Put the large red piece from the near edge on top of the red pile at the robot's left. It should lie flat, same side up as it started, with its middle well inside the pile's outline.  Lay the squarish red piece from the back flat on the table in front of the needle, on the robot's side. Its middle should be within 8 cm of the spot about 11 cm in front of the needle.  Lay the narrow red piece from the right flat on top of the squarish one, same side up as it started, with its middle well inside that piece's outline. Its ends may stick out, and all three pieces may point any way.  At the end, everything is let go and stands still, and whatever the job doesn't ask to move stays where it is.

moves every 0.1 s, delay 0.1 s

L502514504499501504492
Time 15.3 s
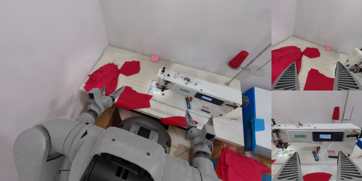C559 R588675315531538587594500467119e513630172 L466674361533538587593469479119e423630203

L503528509498503508492
L506535511497504509462e472528528
L505535512497504510467e470527531
L507535511497505510485
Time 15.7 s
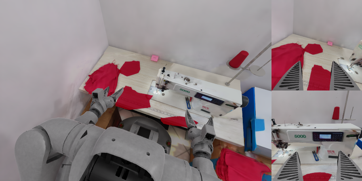C559 R588675315531538587594500467119e513630172 L466684364531544584595478477083e419637209

L504524509498503507500
L505525509498503506470
L504532510497503508469
L504535511497504510486
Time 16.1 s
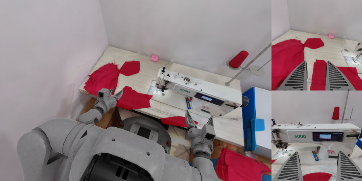C559 R588675315531538587594500467119e513630172 L468696367530550581595487473051e413645218

L504524509498503507500e491515523
L503520506499502505500
L503520504499502504500
L501518504499501503500
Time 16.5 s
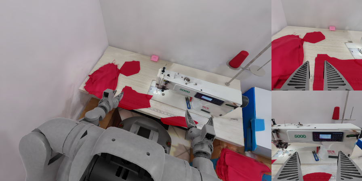C559 R588675315531538587594500467119e513630172 L469707370528556578595495470045e410650226

L501513505500501503500
L501510504
L500508503
L500507503500500502500
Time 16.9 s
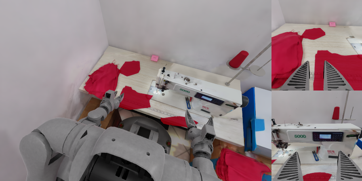C559 R588675315531538587594500467119e513630172 L469712371527557577595497469045e410652229

L501506502
L500506502
L499506501500501501500
L500505502
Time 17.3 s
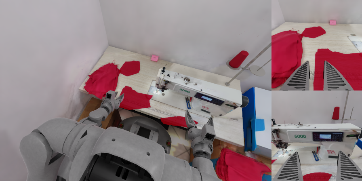C559 R588675315531538587594500467119e513630172 L469715371527558577595499468045e410653230

L501504502500500501500
L500501502
hold
hold
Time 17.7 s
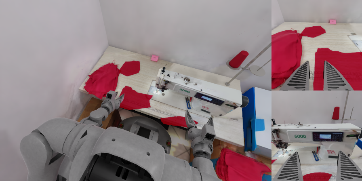C559 R588675315531538587594500467119e513630172 L469716371526558577595499468045e410653231

hold
L499502502
L499504503
L499505503
L499503503
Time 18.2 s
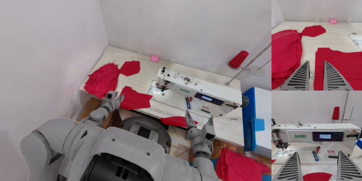C559 R588675315531538587594500467119e513630172 L469717372526559577595499468045e410654231

L500503502
L499505501
L500500500
L500500500
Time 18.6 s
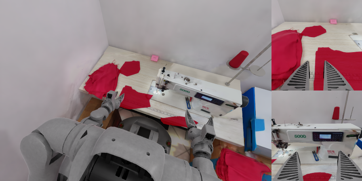C559 R588675315531538587594500467119e513630172 L469717373526558577595499468045e410654232

hold
hold
L500501500500500500460
L500501500500500500460
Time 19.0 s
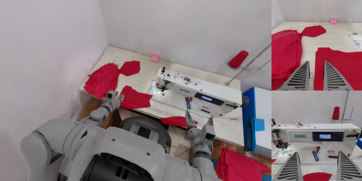C559 R588675315531538587594500467119e513630172 L469717373526558577595499468036e410654232

L500501500500500500474
L500501500500500500493
L500500500500500500493
L500500500500500500493
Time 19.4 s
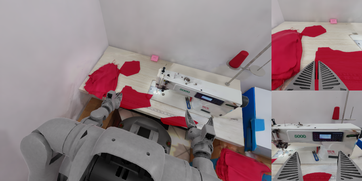C559 R588675315531538587594500467119e513630172 L469717373526558577595499468008e410654232

L500493500
L500486500
L500479500
L500476500
L500484500
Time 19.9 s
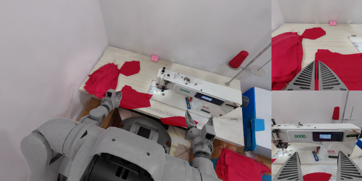C559 R588675315531538587594500467119e513630172 L469712373526558577595500468008e410654232

L500493500
hold
hold
hold
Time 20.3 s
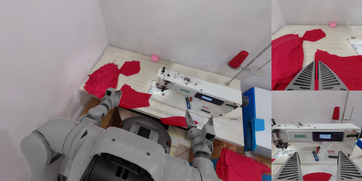C559 R588675315531538587594500467119e513630172 L469709373526558577595500468008e410654232

hold
hold
hold
hold
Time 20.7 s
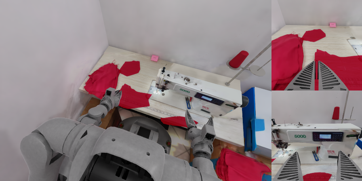C559 R588675315531538587594500467119e513630172 L469709373526558577595500468008e410654232

L491491506
L482482511
L474472518501500499493
L468467522501499499493
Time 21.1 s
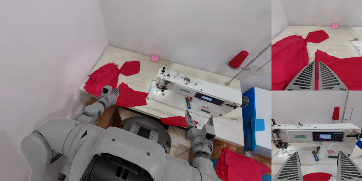C559 R588675315531538587594500467119e513630172 L463705376525559577595500469008e409655233

L469475523501498500493
L474485521500498500493
L475490520
L485494513
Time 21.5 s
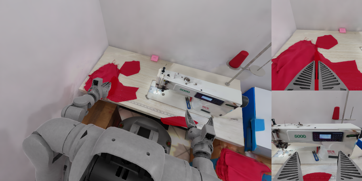C559 R588675315531538587594500467119e513630172 L449696384522558578596500472008e408657239

L484499514501499499493
L477503516500498499493
L471502521
L484500514501499500493
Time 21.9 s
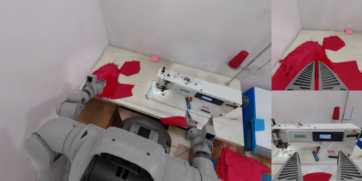C559 R588675315531538587594500467119e513630172 L439697389521559578597500475008e406658243

L484503514
L477506518501498499493e489497510
L471508521
L481505514500499500493
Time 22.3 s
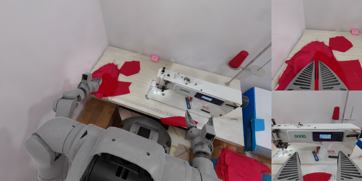C559 R588675315531538587594500467119e513630172 L430699395519558579597499477008e403658246

L484507514500499500493
L479512516501498500493
L474513518
L481508513
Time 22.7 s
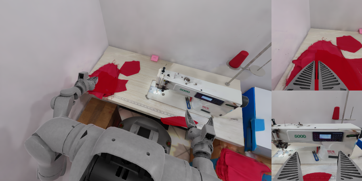C559 R588675315531538587594500467119e513630172 L421704400517559579598499480008e401657250

L485507512500499501493
L486507511
L486506511
L488505509
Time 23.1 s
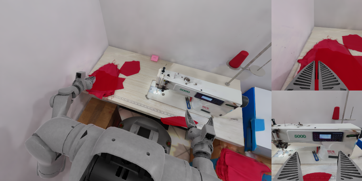C559 R588675315531538587594500467119e513630172 L415708404516559579598499481008e399657253

L491504508501499500493
L493502507
L494501506
L494501505
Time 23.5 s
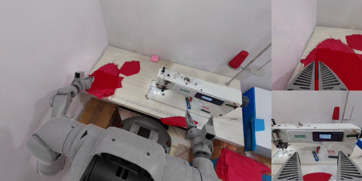C559 R588675315531538587594500467119e513630172 L412710406515559579598498482008e398657254

L495501505
L495501505
L495500505
L496500504
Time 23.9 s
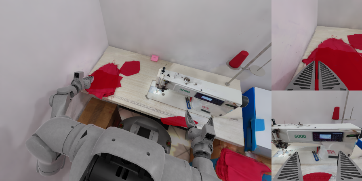C559 R588675315531538587594500467119e513630172 L410711407515559579598498482008e398657255

L498499503501500501529
L499498502501500501529
L499498502501500501523
L499498502
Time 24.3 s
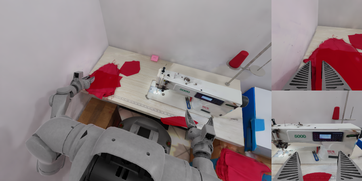C559 R588675315531538587594500467119e513630172 L409711407515559580598499483033e398657256

L499498502
hold
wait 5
L504486501500501500500
L508473502500502500500
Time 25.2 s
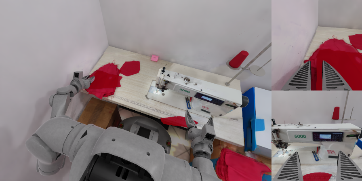C559 R588675315531538587594500467119e513630172 L409710408515558580598500482035e398657256

L524468505500503499500
L541470508499504499500
L545482509499504499500
L540492510
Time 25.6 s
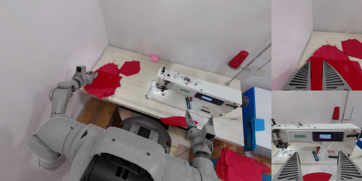C559 R588675315531538587594500467119e513630172 L420699410518558579598500478035e398658261

L537499508500502500500
L524499505
L522501505500502500505
L529503506499502500505e504503514
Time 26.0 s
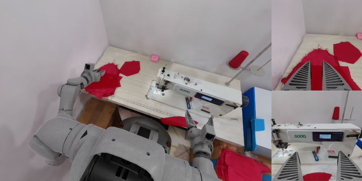C559 R588675315531538587594500467119e513630172 L433698414520558579597500475036e401661267

L535504507
L524502505499502499500
L524502505
L530504506499502500500
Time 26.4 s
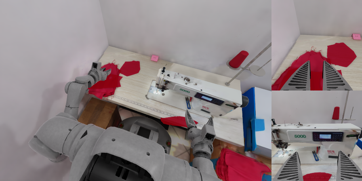C559 R588675315531538587594500467119e513630172 L444698417522558578596500473039e404662273

L536504507499503500500
L521502505
L522503505
L529505506499501500500
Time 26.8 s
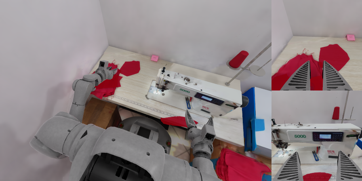C559 R588675315531538587594500467119e513630172 L456699420524558578595500470039e408664279

L536504507499503500500e508501519
L521502506e502498514
L523502506500502500506
L531503507500502499506
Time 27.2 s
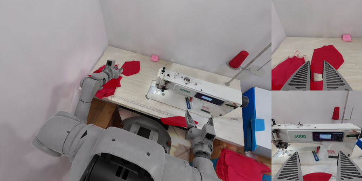C559 R588675315531538587594500467119e513630172 L467700422526559577595500468040e412665285

L536502508
L522500507500501500500
L524500507e507499515
L529503508500502500500
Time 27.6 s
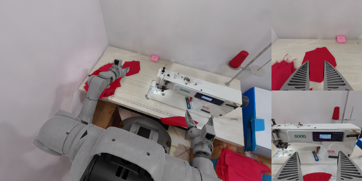C559 R588675315531538587594500467119e513630172 L479701425528558576594500466044e417666290

L537503509500503499500
L523501507
L522504507500501500500
L528510508500502500500
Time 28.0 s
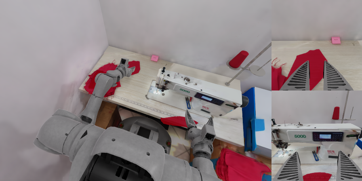C559 R588675315531538587594500467119e513630172 L490702428530558575593500463044e421665296

L532511508
L521507507500501500500
L513511504
L508516503
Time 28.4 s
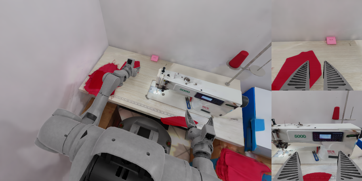C559 R588675315531538587594500467119e513630172 L501705430532558575592500461044e426665300

L508518501
L506514501
L505511501
L504509501
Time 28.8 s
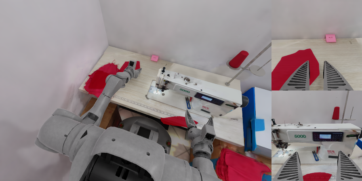C559 R588675315531538587594500467119e513630172 L503711431532558575592500461044e427666301

L504508500
L503507500
L503507500
L503507500
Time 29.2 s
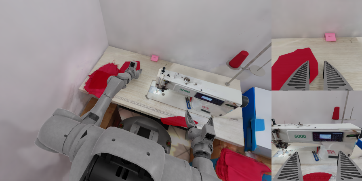C559 R588675315531538587594500467119e513630172 L504713432532558575592500461044e428666301

L503507500
L502505500
L502503499
L501502499
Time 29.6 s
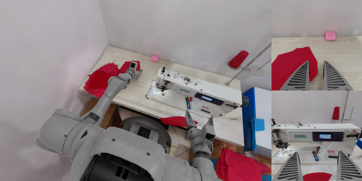C559 R588675315531538587594500467119e513630172 L505715432532558575592500461044e428666301

L501502499
hold
hold
hold
hold
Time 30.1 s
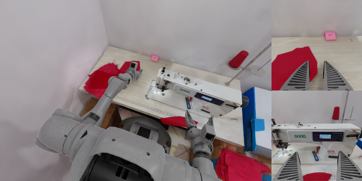C559 R588675315531538587594500467119e513630172 L505715432532558575592500461044e428666301

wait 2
L499501502
L498502503
L498501504
L498502503
L498503502
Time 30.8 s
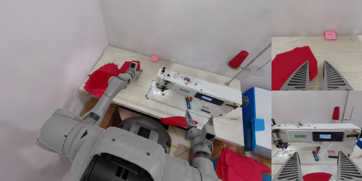C559 R588675315531538587594500467119e513630172 L505717432532558575592499461044e428665302

L499503501
L499504501
L500505500
L499505499
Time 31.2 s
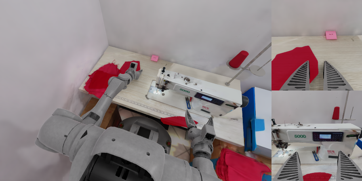C559 R588675315531538587594500467119e513630172 L505717433532558575592499461044e428665302

L500500500
hold
hold
hold
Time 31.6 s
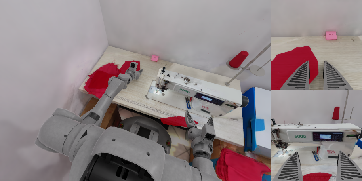C559 R588675315531538587594500467119e513630172 L505717433532558575592500461044e428665302

L500501499500500500460
L500501500500500500460
L500501500500500500475
L500501499500500500492
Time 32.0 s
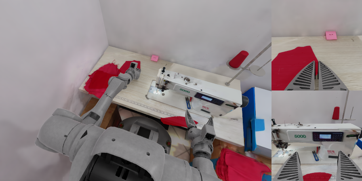C559 R588675315531538587594500467119e513630172 L505717433532558575592500461008e428665302

L500501500500500500492
L500501500500500500492
L500493500
L500486500
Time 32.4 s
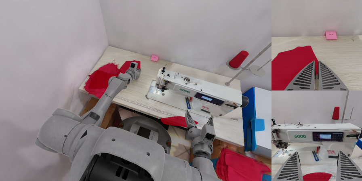C559 R588675315531538587594500467119e513630172 L505717433532558575592500461008e429665302

L499479500
L499474502
L500482502
L500492502
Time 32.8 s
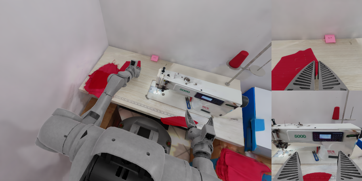C559 R588675315531538587594500467119e513630172 L505710433532558575592500461008e429665303

L499498501
L499498501
hold
hold
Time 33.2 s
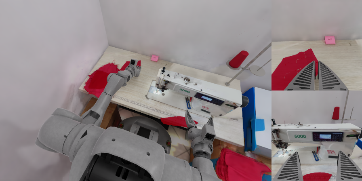C559 R588675315531538587594500467119e513630172 L505709433532558575592500461008e429665303

hold
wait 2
L495499486
L491498472
L488502463500501500493
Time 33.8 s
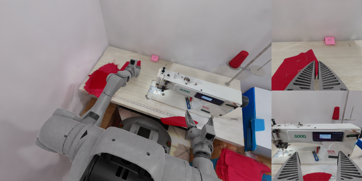C559 R588675315531538587594500467119e513630172 L504707431532557575592500461008e428666300

L488503461499502500493
L487503461499503501493
L491503471
L492504471499504500493
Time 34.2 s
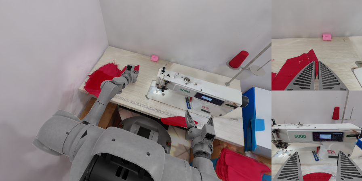C559 R588675315531538587594500467119e513630172 L500706417534557575591500459008e421667289

L491502466499505500493
L488502461499506501493
L492503471499504500493
L492503471499504500493
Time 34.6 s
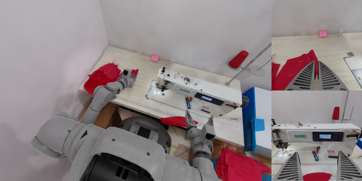C559 R588675315531538587594500467119e513630172 L496706406538557573589500454008e413666280

L492501466500505500493
L490500462500506500493
L494502471499505500493
L496502471500504500493
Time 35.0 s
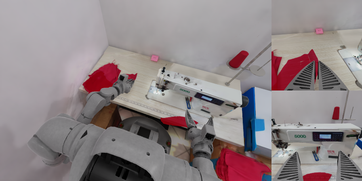C559 R588675315531538587594500467119e513630172 L493705394542558570586500449008e405663270

L497500465500505500493
L495500460500506500493
L496501471500504501493
L501503470499504501493
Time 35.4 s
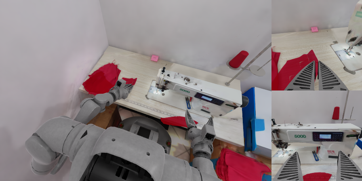C559 R588675315531538587594500467119e513630172 L491705382546557567583500444008e398657261

L504502466500505500493
L505502462500506500493
L503503472500504500493
L510504474500504500493
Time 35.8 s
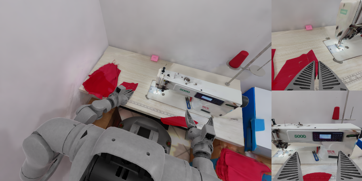C559 R588675315531538587594500467119e513630172 L492705370550558564579499439008e393652254

L517505470500506500493
L520504467500506501493
L514503477500504501493
L518503482500504500493
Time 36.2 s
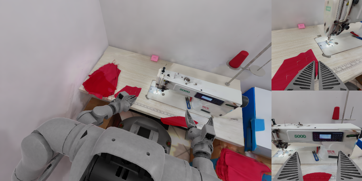C559 R588675315531538587594500467119e513630172 L499707359554558561575499434008e391649251

L525505482501505500493
L530506481501505500493
L520504489501503500493
L521503492501504500493
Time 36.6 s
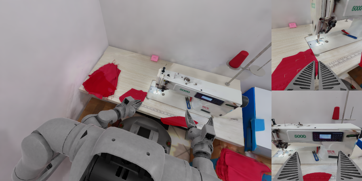C559 R588675315531538587594500467119e513630172 L509709351558558557571499429008e392651253

L528505491501505501493
L533506490501505501493
L522505495501503501493
L522505495501503500493
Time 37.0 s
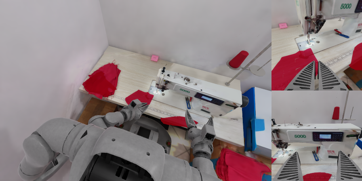C559 R588675315531538587594500467119e513630172 L520711346561558553566499425008e396655258

L528507491501504500493
L532507491501505500493
L523504496501503501493
L518504497
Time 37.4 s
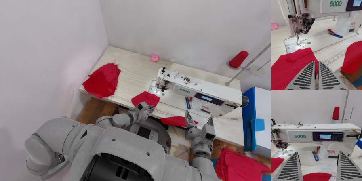C559 R588675315531538587594500467119e513630172 L531713342564558550562499421008e401660262

L518504496
L517504496
L513503497
L510503497
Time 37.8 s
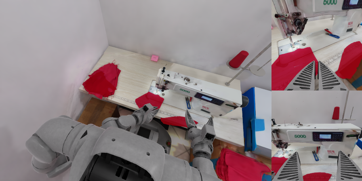C559 R588675315531538587594500467119e513630172 L538714341564558550561499421008e407663264

L508503498
L507502499
L506502499
L505502498
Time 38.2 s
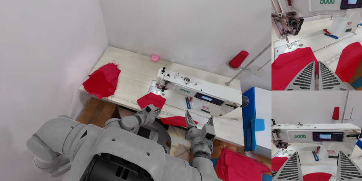C559 R588675315531538587594500467119e513630172 L541715340564558550562499421008e409665265

L504503498
L504503498
L504502499
L503500500501500500529
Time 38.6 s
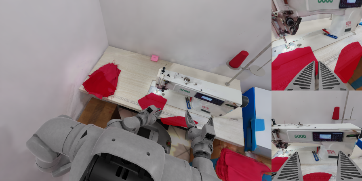C559 R588675315531538587594500467119e513630172 L543716339564558550562499421008e411666265

L501500500501500500529
L500500500500500500522
hold
hold
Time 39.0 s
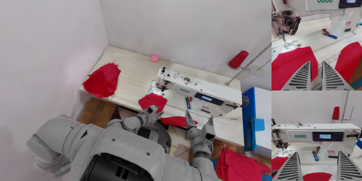C559 R588675315531538587594500467119e513630172 L543716339564558550562499421035e411666265

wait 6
R501504501499496500500 L498492499
R502508502498491499500 L497484499
R503512504496486498500 L494475499
R503515506495483498500 L492470498
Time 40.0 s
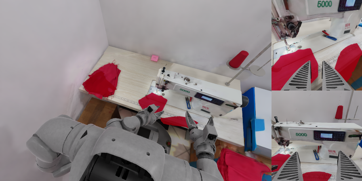C559 R588677315524540588597499475119e518634172 L542711339564558550561500421035e411666265

R503515507495482498488 L488469499
R504515508496482498488 L483471501
R504515507496481498485 L478478504500499500500
R505515507495481498491e562515507 L474484505500497500500
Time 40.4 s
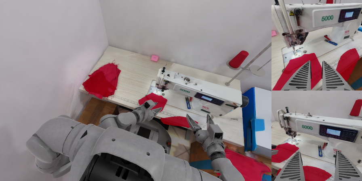C559 R590683316502546589600495500104e537644174 L536699341564558551562500422035e409665264

R505514507495482498486 L471490506499497500500
R505514507495482497491 L471494506498497500500
R506514507496481497486 L471496506499497500500
R507513507496481497491 L471497506499497499500
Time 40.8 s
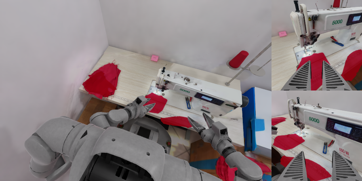C559 R591690318481553583596494526084e559649178 L524695345560558555567501425035e403661259

R508512507496482497486 L471497507499497499500
R508512507496482497491 L472497507499496499500
R505513507495481498486 L472496508499496499500
R507513507495481497491 L472495508499497499500
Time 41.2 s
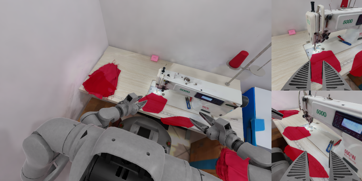C559 R593696320462559571586494550064e579648188 L511694350557558558571501429035e397655252

R508512507496482497486 L472495508499497499500
R509512507496482497491e547479532 L472495508499497499500
R510512507496482496494e547474535 L472495509499496499500
R511512506496481495500 L473495509500496499500
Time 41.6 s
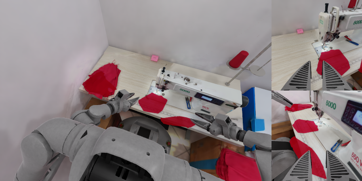C559 R594703321447564555570497571046e596644201 L498692354554558561574501433035e393649246

R511510507496481496500 L473495510500496499500e492486487
R514506511497482497500e529487551 L472496510499497499500e492487489
R515503514499486496500e522490545 L474496509499497500500
R518497516501490496500 L479497507500497499500
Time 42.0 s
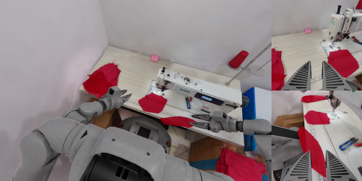C559 R595711321436569534549503587046e607639218 L485690359550558564578501437035e391645241

R510500511501492497500 L484498505
R508497509501496498500 L492499502499499499500
R506497507 L494499502
R503501503e505492502 L492498503500498499500
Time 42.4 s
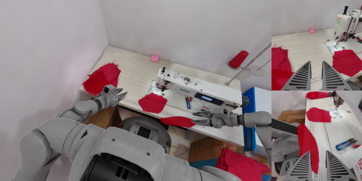C559 R598712324436571528541502591046e611637227 L479689361549558565580501439035e390642238

R501504501e505492501 L492498503
R505501503 L493499503e495495500
R503500503 L495499502e494495503
R501502501 L496499502
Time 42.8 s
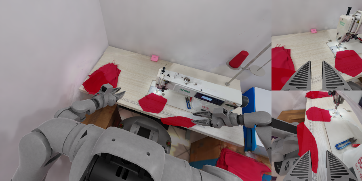C559 R598714324436571528541502591046e612636228 L475688363548558566581500441035e390641237

R500503501 L496499502500499500500
R500503501e503495500 L497499502
R500504500e504494500 L496499502
R504498503 L498500501
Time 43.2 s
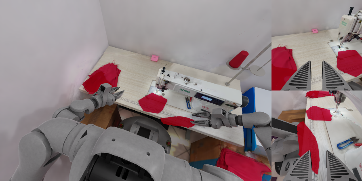C559 R597716324435571527541502591046e612636228 L473688364547558566581501441035e389640237

R502498502
L502500499
L502500499
L502500499
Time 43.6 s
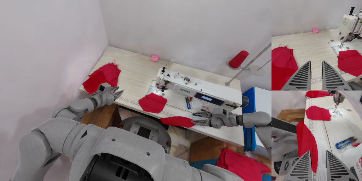C559 R598715324436571528541501591046e613635228 L473688364547558566581501442035e389640236

hold
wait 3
R498500501
R496501502
R494501501
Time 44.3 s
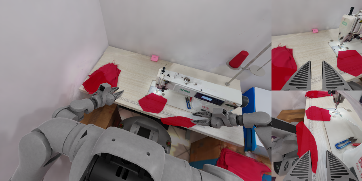C559 R598715324436571528541501591046e613634228 L473688364547558566581500441035e389640236

R494502500
R496503499
R498505499
R499507498e501498500
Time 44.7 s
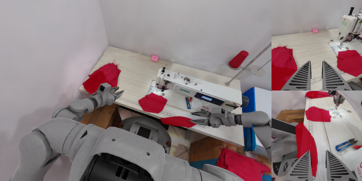C559 R596715325436571528541501591046e613634228 L473688364548558566581500441035e389640236

R500506498e502497500
R500500500
R500500500
R499501498
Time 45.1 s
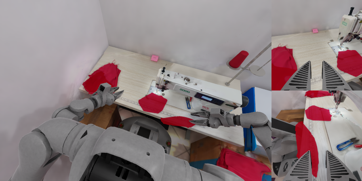C559 R596717325436571528541501591046e613634228 L473688364548558566581500441035e389640236

hold
R499501499499500501460
R499501498499500501460
R499501500500500500475
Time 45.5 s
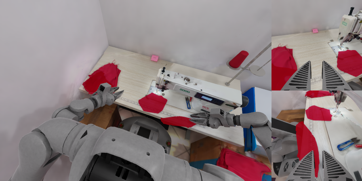C559 R596717325435571528541501591017e613634228 L473688364548558566581500441035e389640236

R500501500500500500493
R500501499500500500493
R500501499500500500493
R500492499
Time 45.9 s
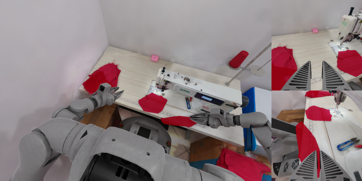C559 R595717325435571528541501591008e613633228 L473688364548558566581500441035e389640236

R500484500
R501487500
R501496500
hold
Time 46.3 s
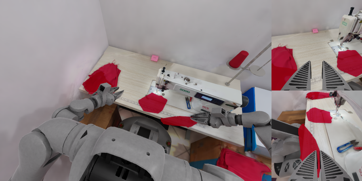C559 R595713324435571528541502591008e614631226 L473688364548558566581500441035e389640236

R501498502
R501498502
R501499502
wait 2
R509499500500506500493
R516500499500511500493
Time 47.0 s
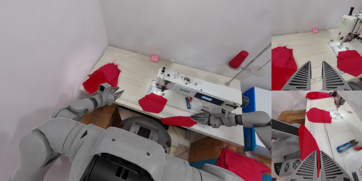C559 R596713325436571529542501591008e614630226 L473688364548558566581500441035e389640236

R517503493498511499493
R510504492498506499493
R507505494499504500493
R507505497500505500493e498500492
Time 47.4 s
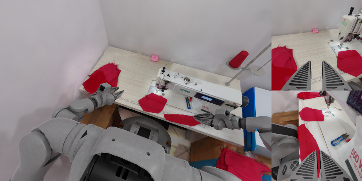C559 R601713324440571537553501585008e616625221 L473688364548558566581500441035e389640236

R508505497500505500493
R504511491498505500493
R504507494499504500493
R504504496499503500493e497502494
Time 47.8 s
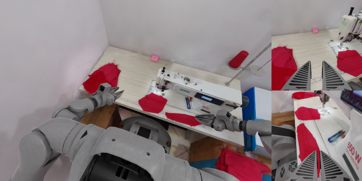C559 R604714324443571541559501581008e615624218 L473688364548558566581500441035e389640236

R504504498499504500493e496506494
R502510492498504501493
R500510491498502501529
R500504496499500500529
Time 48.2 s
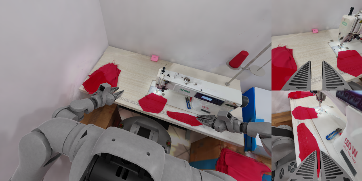C559 R606715324445571543563501578011e614625216 L473688364548558566581500441035e389640236

R500501500500500500522
hold
hold
hold
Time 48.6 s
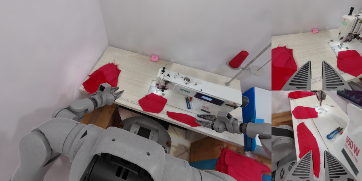C559 R605716323445571543563502578035e614624215 L473688364548558566581500441035e389640236

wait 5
R498490500501504500500
R496481501502509501500
R477491493500510502500
R460507487498514504500
R460513484497513504500e474522456
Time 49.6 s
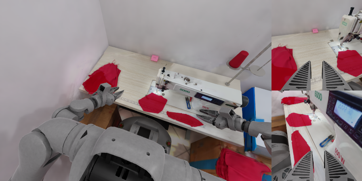C559 R604705330450568554571495570035e613619210 L473688364548558566581500441035e389640236

R459517482497514504506e470526456
R461506497501515504506
R467502500501511503500
R468502501501511503500
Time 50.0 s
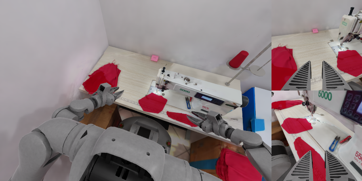C559 R590709327459566563583498556040e604627195 L473688364548558566581500441035e389640236

R465500505503513503500e477514479
R467501501502510503500e480513482
R468500502502511503505
R465501505502513502505
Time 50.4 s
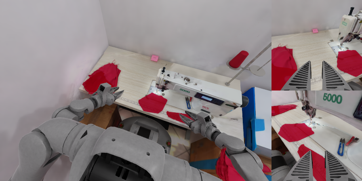C559 R579709329469563571591498542041e597631188 L473688364548558566581500441035e389640236

R467500503502510503500
R471498505502509502500
R472500506502511502500
R473498506503509502500
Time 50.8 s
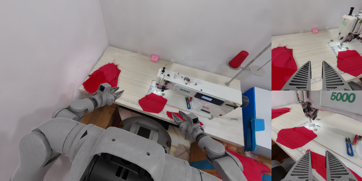C559 R567710330479561576596500527044e591635184 L473688364548558566581500441035e389640236

R482496506502506502500
R488501505501504501500
R489506503
R492506502501502500500
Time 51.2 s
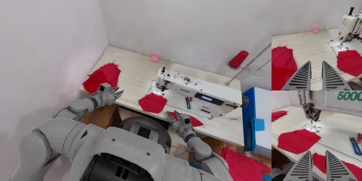C559 R560711332484559579598501519044e586640184 L473688364548558566581500441035e389640236

R495505502e491508499
R495504502
R495505501500501501500
R496505501
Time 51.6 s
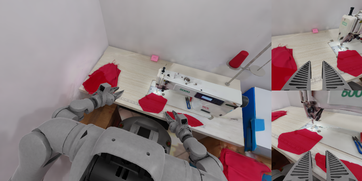C559 R557713332486558580599501517044e583643184 L473688364548558566581500441035e389640236

R497504501500501500500
R497504501501502500500
R497503500
R498501501
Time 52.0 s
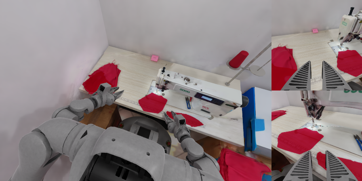C559 R556715332487558580599501515044e582644184 L473688364548558566581500441035e389640236

hold
hold
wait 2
R501502499
R504502500
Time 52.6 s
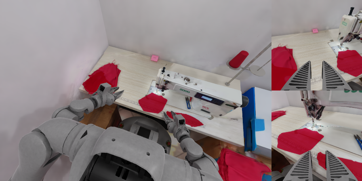C559 R556715333487558581599501515044e581644184 L473688364548558566581500441035e389640236

R504502500
R503503500
R502505500
R500504500
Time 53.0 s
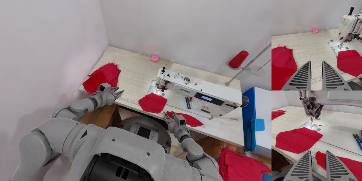C559 R557717333488558581599501514044e581644184 L473688364548558566581500441035e389640236

R499503500
R499504500
R499505500
R500500500
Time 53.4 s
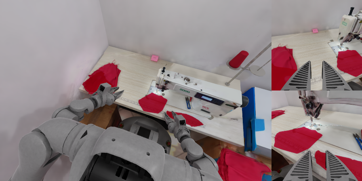C559 R558717333488557581599501514044e581645184 L473688364548558566581500441035e389640236

R500500500500500500500
hold
hold
R499501499500500500460
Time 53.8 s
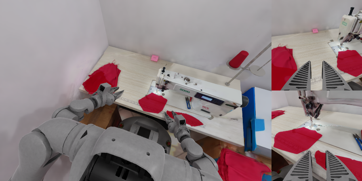C559 R558717334488557581599501514044e581645185 L473688364548558566581500441035e389640236

R499501499500500500460
R499501499500500500475
R500501499500500500493
R500501499500500500493
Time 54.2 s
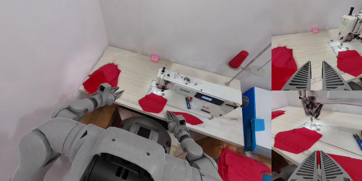C559 R558717334488557581599501515008e581645184 L473688364548558566581500441035e389640236

R500500500500500500493
R500493500
R500486500
R500478500
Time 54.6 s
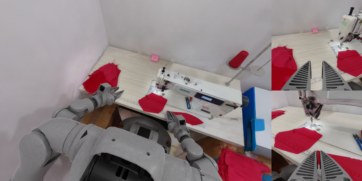C559 R558716334488557581599501514008e581644184 L473688364548558566581500441035e389640236

R499476499
R498485499
R498495499
hold
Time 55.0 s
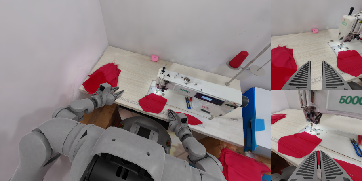C559 R557709333488557581599501514008e582643183 L473688364548558566581500441035e389640236

hold
R500498501
hold
hold
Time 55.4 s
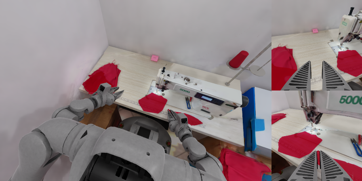C559 R557709333488557581599501514008e582643184 L473688364548558566581500441035e389640236

hold
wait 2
R493491506
R486482511
R474472518
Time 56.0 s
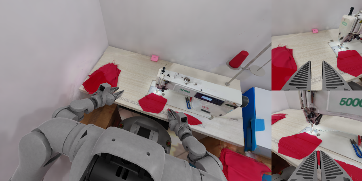C559 R556707334488557581599500514008e582644185 L473688364548558566581500441035e389640236

R468466522
R467473525
R469483525
R473489522
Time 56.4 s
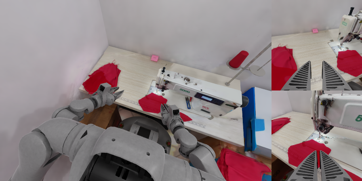C559 R544699341488558580599501514008e579654196 L473688364548558566581500441035e389640236

R472496522501500501493
R470504521
R474507520
R475510519
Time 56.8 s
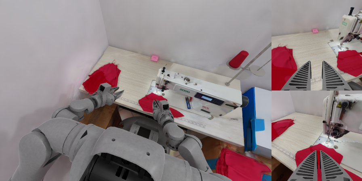C559 R531699348487558580599502515008e572663206 L473688364548558566581500441035e389640236

R473513519
R474514518e477512518
R474513518
R472515516
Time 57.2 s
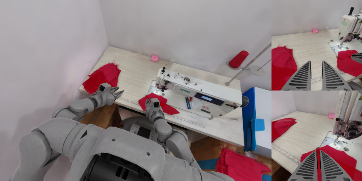C559 R521706353488558581599501515008e565668213 L473688364548558566581500441035e389640236

R475514515
R484508511
R487506509
R486506509
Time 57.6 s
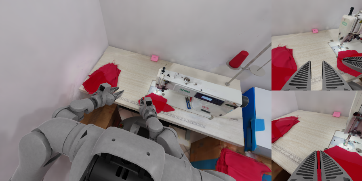C559 R513711358487558581599501515008e559670217 L473688364548558566581500441035e389640236

R486507508
R489505507
R491504506
R492503505
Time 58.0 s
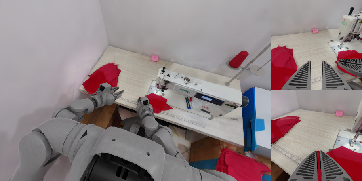C559 R508713360487558581599502515008e556671220 L473688364548558566581500441035e389640236

R493502504
R493502503
R494502503
R494502503
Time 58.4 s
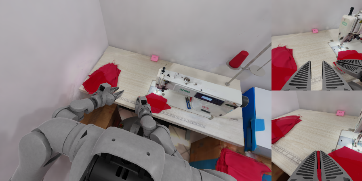C559 R506715361487558581599502514008e555671221 L473688364548558566581500441035e389640236

R494502503
R495501502
R497500502
R498499501
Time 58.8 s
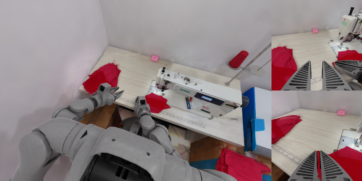C559 R505715362487558581599502514008e554672222 L473688364548558566581500441035e389640236

R498499501
R498499500
R498499500
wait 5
R500501500499500500529
R500501500499500500529
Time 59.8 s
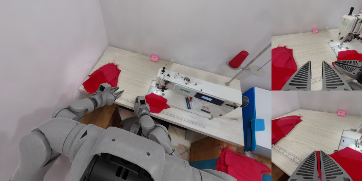C559 R504715362487557581599501514011e553672222 L473688364548558566581500441035e389640236

R500501500499500500522
hold
hold
hold
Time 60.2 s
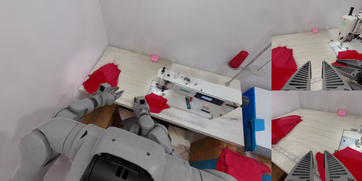C559 R504715362487558580599502515035e553672222 L473688364548558566581500441035e389640236

hold
R501488499
R501476497
R500463488
R501459479
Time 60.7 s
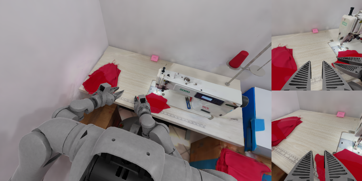C559 R505709361488558580599501514035e552672222 L473688364548558566581500441035e389640236

R501461470
R501464466
R501470467
R501475471
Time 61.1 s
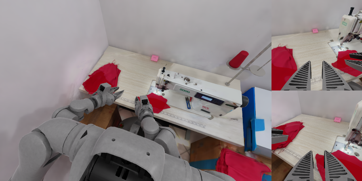C559 R507694351488558581599501514035e549671217 L473688364548558566581500441035e389640236

R500486483
R499496493e493498492
hold
hold
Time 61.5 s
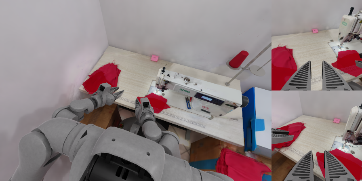C559 R507689345487558580599501515035e546670213 L473688364548558566581500441035e389640236

hold
hold
hold
hold
hold
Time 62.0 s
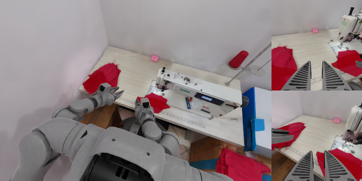C559 R507689345487558580599502515035e546670213 L473688364548558566581500441035e389640236

hold
hold
hold
hold
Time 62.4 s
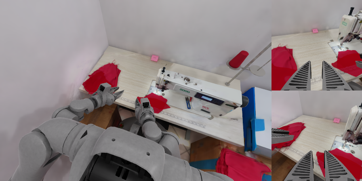C559 R507689345487558580599502515035e546670213 L473688364548558566581500441035e389640236

hold
hold
hold
hold
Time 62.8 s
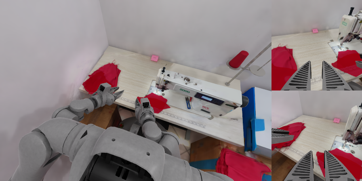C559 R507689345487558580599502515035e546670213 L473688364548558566581500441035e389640236

hold
hold
hold
hold
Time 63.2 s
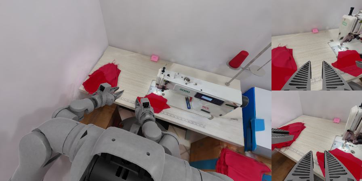C559 R507689345487558580599502515035e546670213 L473688364548558566581500441035e389640236

done
